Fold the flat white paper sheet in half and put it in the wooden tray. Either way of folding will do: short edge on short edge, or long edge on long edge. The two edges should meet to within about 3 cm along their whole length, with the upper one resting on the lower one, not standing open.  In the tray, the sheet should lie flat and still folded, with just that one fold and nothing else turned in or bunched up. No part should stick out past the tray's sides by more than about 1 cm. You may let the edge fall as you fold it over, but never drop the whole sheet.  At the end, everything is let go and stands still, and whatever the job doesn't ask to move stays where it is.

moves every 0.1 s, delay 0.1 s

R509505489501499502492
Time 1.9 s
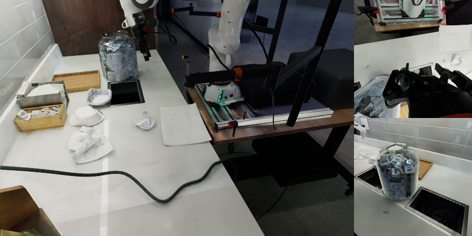C535 R466602522526596486502485401088e560491527

R518511479502499504492
R523514471503499505495
R528514466503499507492
R531513464503500509492
R530512467503500509492
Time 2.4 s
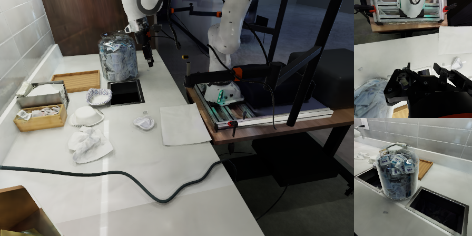C535 R473608513524597490506488401073e565491527

R531512466503501509491
R531512466502501510492
R530512467502501509495
R530513466502501509492
R530513465502501509492
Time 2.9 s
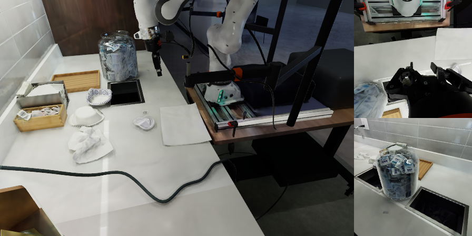C535 R483614501516599495509493401062e576493528

R529513467501501509494
R529513466501501509492
R529513468501501509492
R527512469501501509495
R519508478501501507500
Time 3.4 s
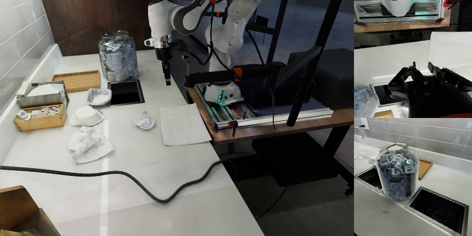C535 R494619488508600498511497401047e584496530

R516507482500501506492
R513506484500502505492
R512506484500502505495
R511505485500501505500
R509504487500501504500
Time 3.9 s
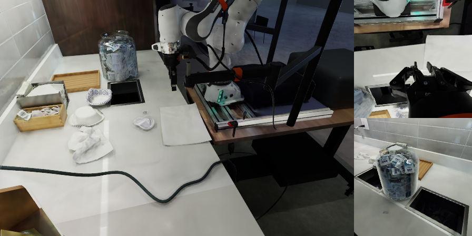C535 R499622483504600500512500401040e588497531

R508503489499501504500
R507503490499502504500
R507502490499502503500
R507502490499502503500
R506502491499502503500
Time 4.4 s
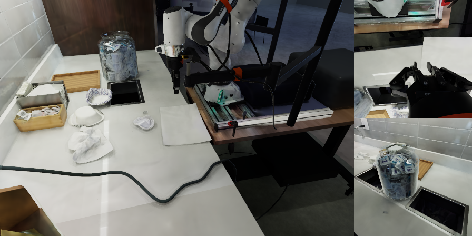C535 R501624480502600501513501401040e588497532

R504501493499502503500
R503500495499502503500e509504499
R502500497
R501499498
hold
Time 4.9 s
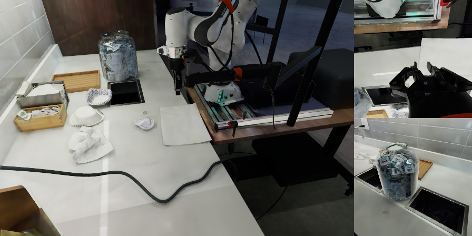C535 R503624478501600501513501401040e589497532

hold
hold
hold
R498499501
R498500501
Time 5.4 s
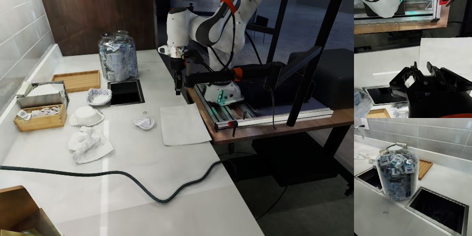C535 R503624478499600500511500401040e591498532

hold
hold
hold
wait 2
R500512497500499499500
R500523495
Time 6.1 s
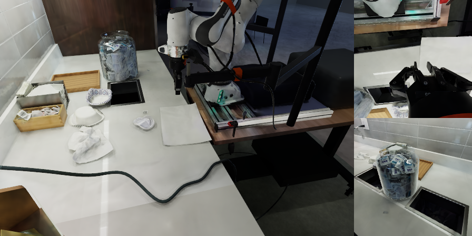C535 R502624478498600500511500401040e589498531

R501533494501498498500
R502536494501498497500
R502531494501498497500
R502527495500499497500
R501523496
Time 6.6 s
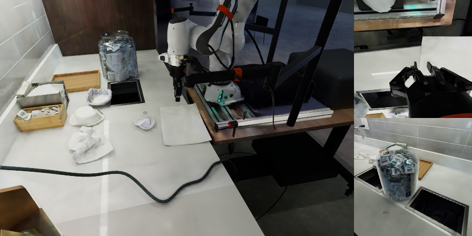C535 R502634477498600500512501401040e580494526

R501519497
R501516498
R501514499
R500512499
R500512499
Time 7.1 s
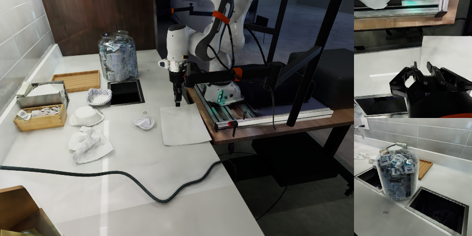C535 R502639476499600500512500401040e572492522

R500511499
R501511499
R501508500501499499460
R501505500501499499460
R501504500501500499463
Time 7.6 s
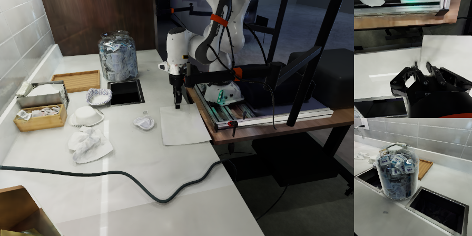C535 R502642475499600500513500401027e568492520

R502504502501500498473
R503505502501500498482
R504505501501499498491
R504505501501499498491
R503504501501499498491
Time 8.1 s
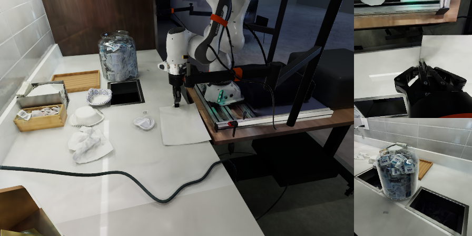C535 R502642476499600500512500401008e571492521

R503504501
R503504501
R503504501
R503504501
R503504501
R503504501
R503504501
R503504501
R503504501
R503504501
R503504501
R503504501
R503504501
R503504501
R503504501
R503504501
R503504501
R503480501
R503457502
R502434503
R498416502
R497430503498499503491
R498428505498498504491
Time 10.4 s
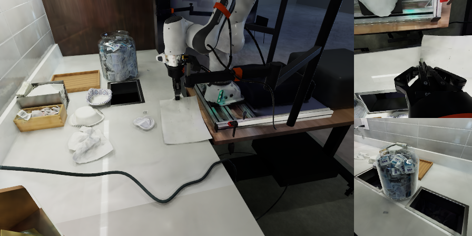C535 R502626475502600501511501401008e583495527

R500427506499498503491
R499419506499497502491
R497413505499497501491
R494411507499494501491
R492411509499491501491
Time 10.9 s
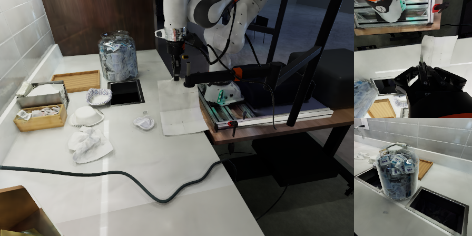C535 R501600476500600501513501401008e599503535

R489412510499489500491
R487413511500488500491
R485414512500488499491
R485414512500488499491
R489438510500491498491
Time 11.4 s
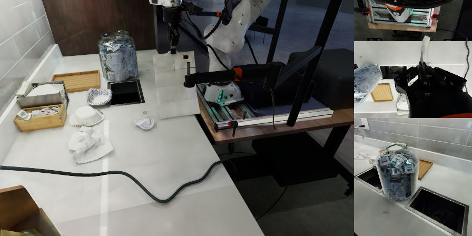C535 R497571477498600500526500403008e601505538

R492461508501494498491
R496481508501496498491
R498490508502498498491
R500492508
R500491509
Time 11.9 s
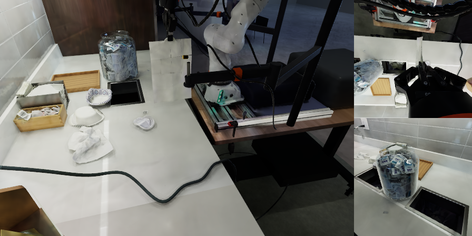C535 R495564477499600500529500404008e598503537

R500491507
R500493505
R500496503
R501499501
hold
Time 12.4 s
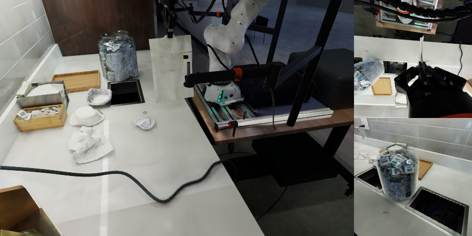C535 R494561479500600501530500405008e598503538

hold
hold
hold
hold
hold
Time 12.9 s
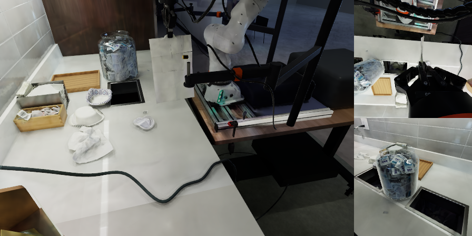C535 R494561480500600501530500405008e598503538

hold
hold
hold
hold
hold
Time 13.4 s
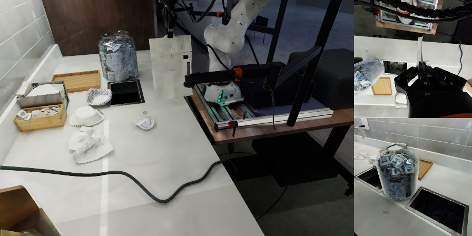C535 R494561480500600501530500405008e598503538

hold
hold
hold
hold
hold
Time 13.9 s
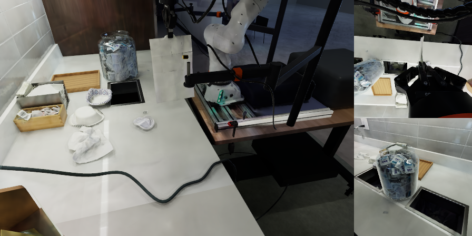C535 R495561480500600501530501405008e598503538

hold
hold
hold
hold
hold
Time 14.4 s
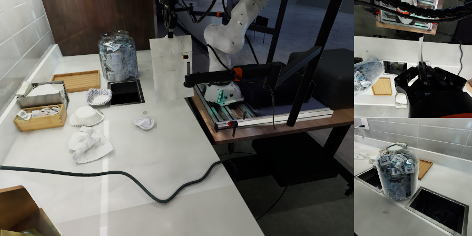C535 R495561480500600501530501405008e598503538

hold
R486497506505500502491
R472494513511500504491
R465492515513501505491
R457489516515502505491
R452488517517502505491
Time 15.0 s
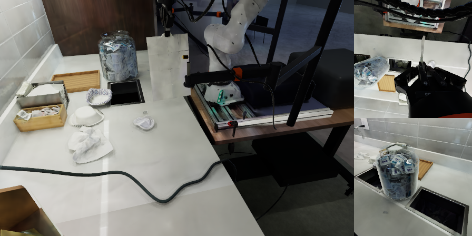C535 R490560484496599510531511405008e596502536

R453488515516502504491
R452488515516503504491
R450488516517503505491
R453488515516503505491
R453489516516503505491
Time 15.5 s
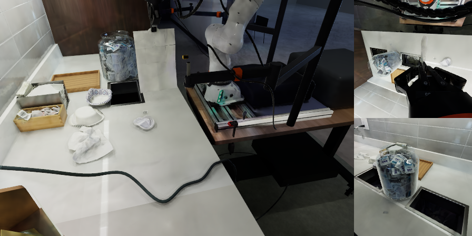C535 R474556493488594533528535411008e587496528

R451490517517503505491
R454491516515503505491
R453492517516503505491
R451493518516502505491
R453494517515502504491
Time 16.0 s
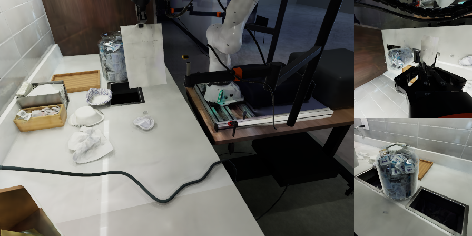C535 R460553501483583553524555420008e576493521

R452496517515502505491
R450497518516502505491
R453497517515502505491
R452499517515502505491
R450499517516502505491
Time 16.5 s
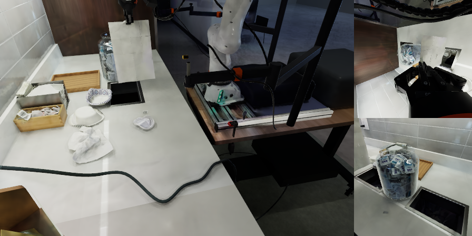C535 R445552509478569569520572434008e565492517

R452499517515502505491
R451500515514502504491
R450499515513502504491
R451499514513503504491
R450499513510503503491
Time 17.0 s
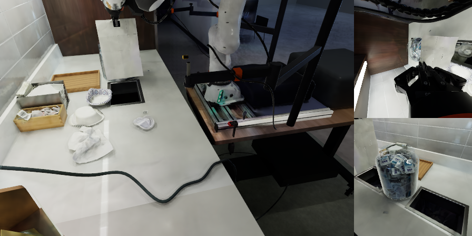C535 R429551516473553581516585450008e551492515

R449500511507503502491
R448500510504503501491
R447500509503504501491
R445500509503504501491
R444501508503503501491
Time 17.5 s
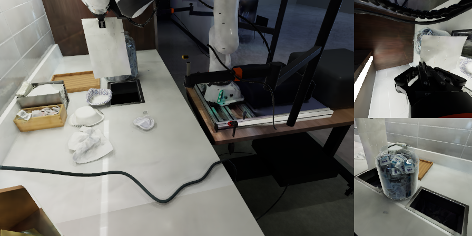C535 R412551519472546584513589456008e536495513

R457502506502503500491
R457503507502503499491
R455502508502503499491
R450501509503502499491
R459502508502502499491
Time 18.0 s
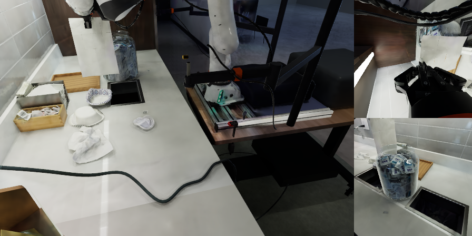C535 R396551521472543586511590458008e522500513

R458503509502502498491
R455503509502502498491
R450502510502502498491
R460502508501503498491
R459504508501503498491
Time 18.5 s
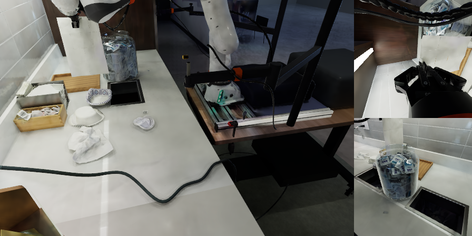C535 R382551525472543586511590459008e511507512

R457504509501502498491
R452504510
R450506516
R449509520
R455510519
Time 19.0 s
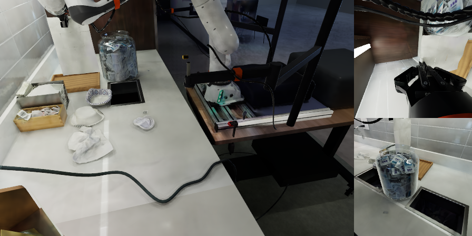C535 R368552531473543586511590458008e499518511

R459512524
R462513528
R468511527
R472512532
R476513534
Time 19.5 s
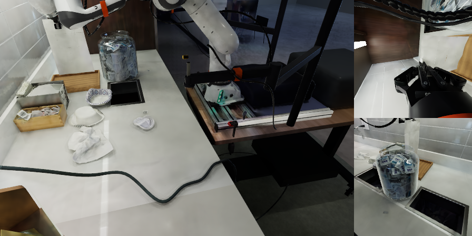C535 R358556541475543587511590458008e491528512

R478513535
R483510526
R485509522
R487508517
R487507516
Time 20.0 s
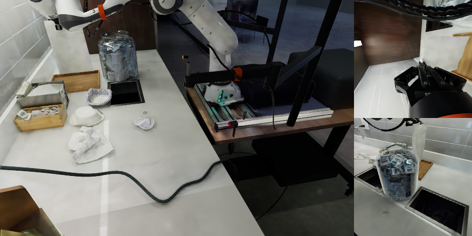C535 R353559551475543587511590458008e488532516

R488507515
R488507514
R489507512
R490507511
R490506510
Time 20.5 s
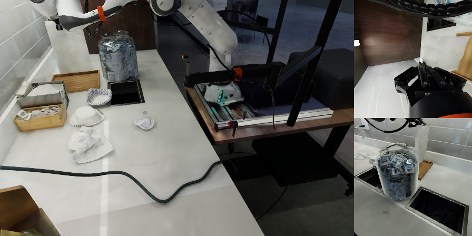C535 R352561556475543587511590458008e487534517

R490506510
R491505509
R492505506
R492505504
R493504502
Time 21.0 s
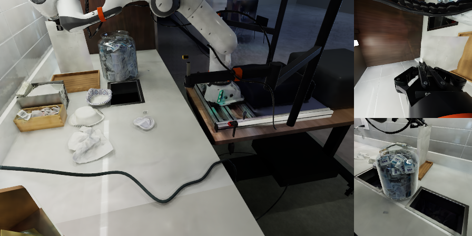C535 R351561558475543587511590458008e486535518

R493504502
R493504502
R494503502
R496502500
R498501499
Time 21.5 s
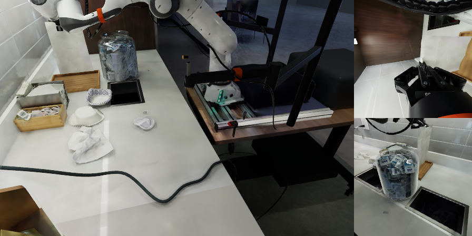C535 R349563559474543587512590459008e485536518

R500499498
R501499497
R501499498
hold
R502500501
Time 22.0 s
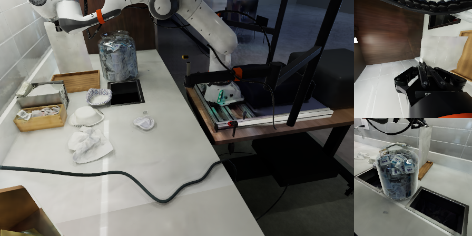C535 R349562558474542587512591460008e485537518

R502500501
R502501501
hold
hold
hold
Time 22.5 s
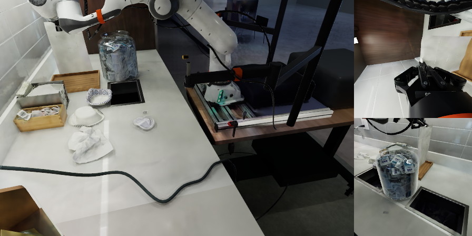C535 R349562559474542587512591460008e485537518

hold
hold
hold
hold
hold
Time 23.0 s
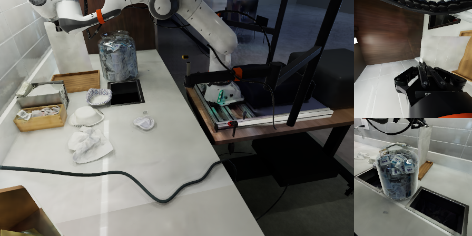C535 R349562559474542587512591459008e485537518

hold
hold
hold
hold
hold
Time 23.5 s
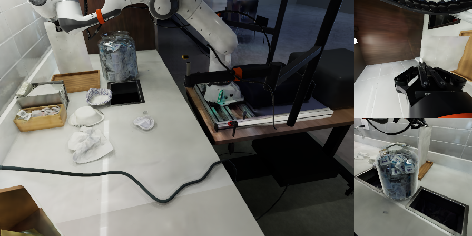C535 R349562559474542587512591459008e485537518

hold
hold
hold
hold
hold
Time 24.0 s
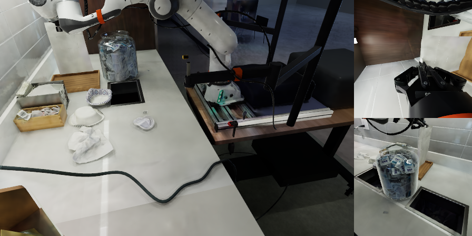C535 R349563559474542587512591459008e485537518

hold
hold
hold
hold
hold
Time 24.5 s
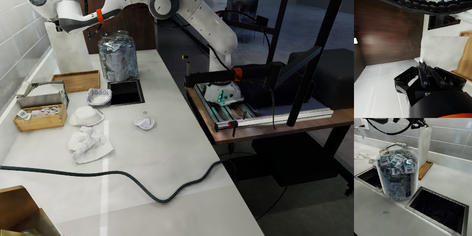C535 R349562559474542587512591459008e485537518

hold
hold
hold
hold
hold
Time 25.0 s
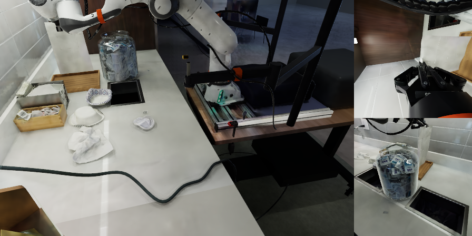C535 R349562559474542587512591459008e485537518

hold
hold
hold
hold
hold
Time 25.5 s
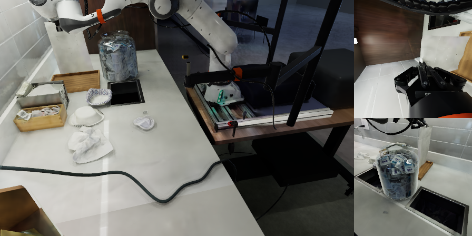C535 R349562559474542587512591459008e485537518

hold
hold
hold
hold
hold
hold
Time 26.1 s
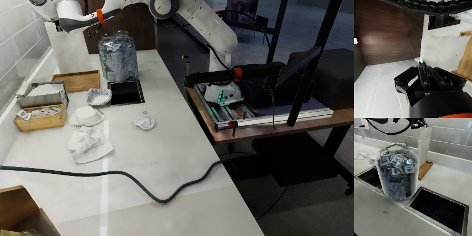C535 R349562559474542587512591459008e485537518

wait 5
R501513492
R503526485500501500491
R503525485
R504529480
R505531476
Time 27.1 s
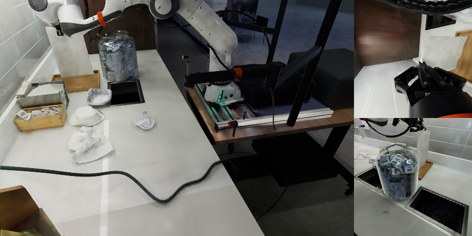C535 R350569555475543586512590458008e485537517

R504524481
R506527478501501500491
R508529475500501500491
R507522480
R508525477
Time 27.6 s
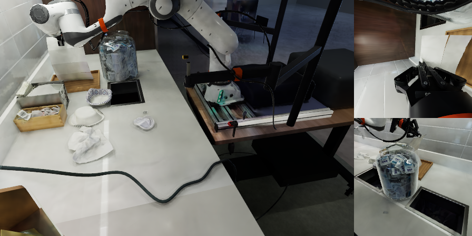C535 R352580547474545586512590457008e485537514

R508527475500501499491
R507522480
R507525477499501499491
R507528475498501499491
R506523480
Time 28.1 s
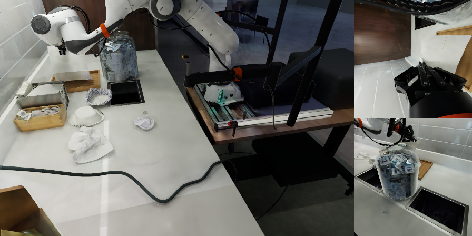C535 R355589539475547585513588455008e486537512

R506527478498501499491
R506531476498501499491
R504525481
R503531485498501499491
R502536489497501499491
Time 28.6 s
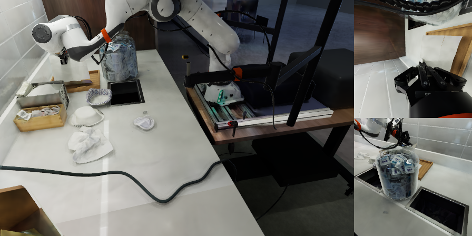C535 R357599531475551583514586451008e485539510

R498538502496501499491
R492538513496500499491
R486534527495500499491
R483531537494499499491
R484522531496499500491
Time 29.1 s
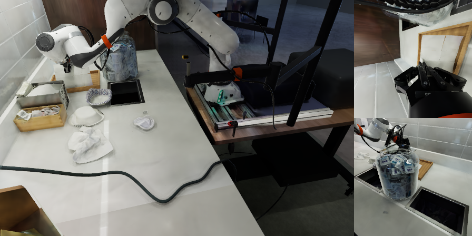C535 R358611536479556580515583446008e483542512

R483522530496499500491
R483525528496498499491
R484521519497497499491
R483523521497497498491
R483524520497497498491
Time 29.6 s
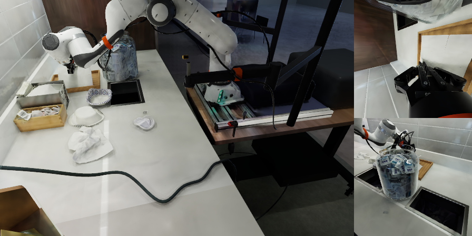C535 R355619546479560577514580442008e482545518

R482524519497497498491
R484518514498497499491
R484517512499497499491
R485515509499497499491
R486515508499497499491
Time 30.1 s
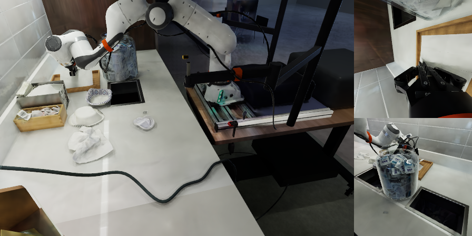C535 R354626552480563575515577439008e480549521

R486514508499497499491
R487513508499497499491
R487512508499497499491
R487511508499497499491
R487511508499497499491
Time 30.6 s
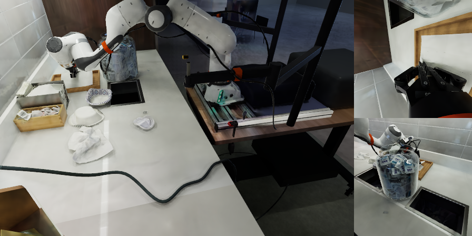C535 R353629553481565573516576437008e479551522

R488509506
R488507505500497500491
R489505503501497500491
R489504502501497500491
R489503502501497500491
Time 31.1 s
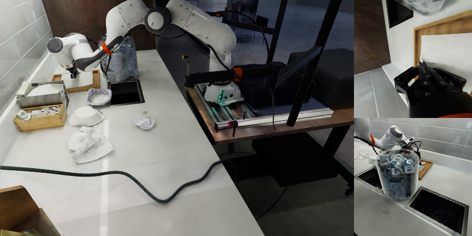C535 R353631555481566573516575436008e479554523

R490503502501497500491
R491502502
R493500501
R495498499
R497498498
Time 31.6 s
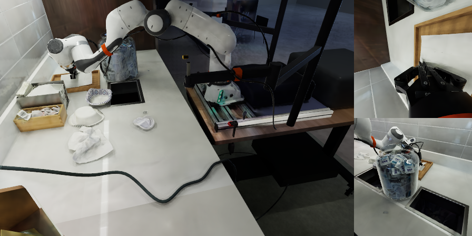C535 R350632556479566572517575436008e478556523

R499498498
hold
R502499501
R503500502
R503500502
R503500501
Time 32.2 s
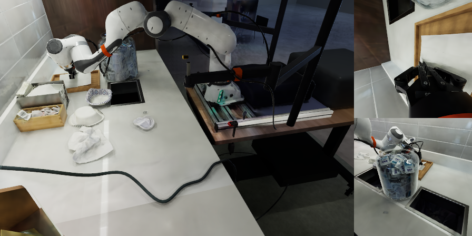C535 R349632555479565573517576437008e478557522

R503500500
R502500500
R502500500
R502500500
R502500500500500499521
R502500500500500499521
R502500500500500499521
R502500500500500499512
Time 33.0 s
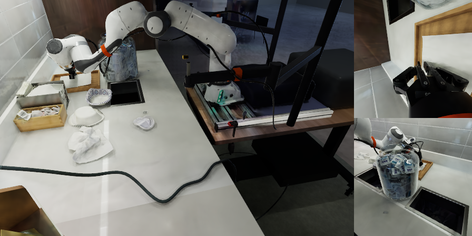C535 R349632555479565573517576437022e478557522

R502500500
hold
hold
hold
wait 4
R503480491496500499519
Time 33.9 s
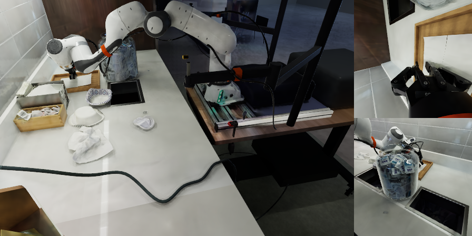C535 R350632555479565573518576437030e478555522

R506461482493500498519
R508444475490500498535
R510435472489500497526
R512434472488500497536
R512438473488500496527
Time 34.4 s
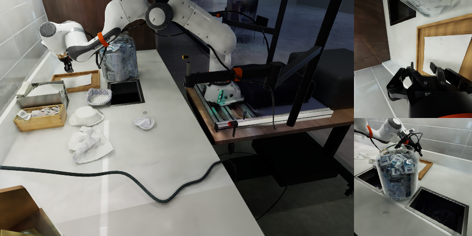C535 R351614546481574565519568429069e481547521

R509460483492500497519
R505481493495500498509
R500498501
R498507504
R497508505
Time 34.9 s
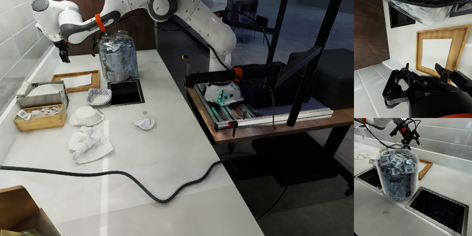C535 R354602541483579560522562424088e483540521

R497506504
R496505502
R496503501
R495501500
R495499499
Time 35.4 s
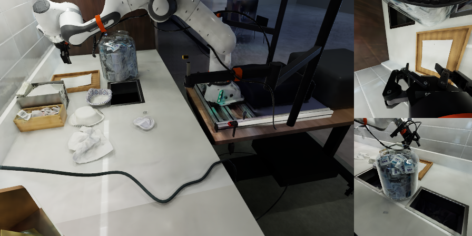C535 R355604542484579559522561424088e483541521

R495499499
R496499500
R497499500
R497500500
hold
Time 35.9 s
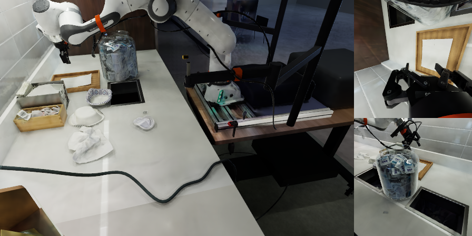C535 R354604542484579559521561424088e483541521

hold
hold
hold
hold
hold
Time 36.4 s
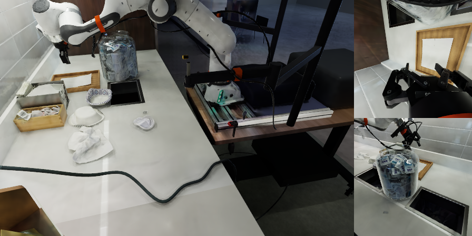C535 R353604542483579559521561424088e483542521

hold
hold
hold
hold
hold
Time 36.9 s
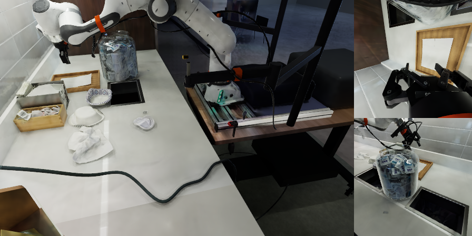C535 R353604542483579559521561424088e483542521

hold
hold
hold
hold
hold
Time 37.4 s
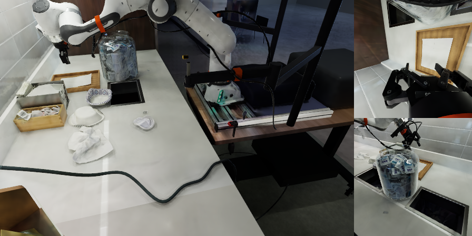C535 R353604542483579559521561424088e483542521

done
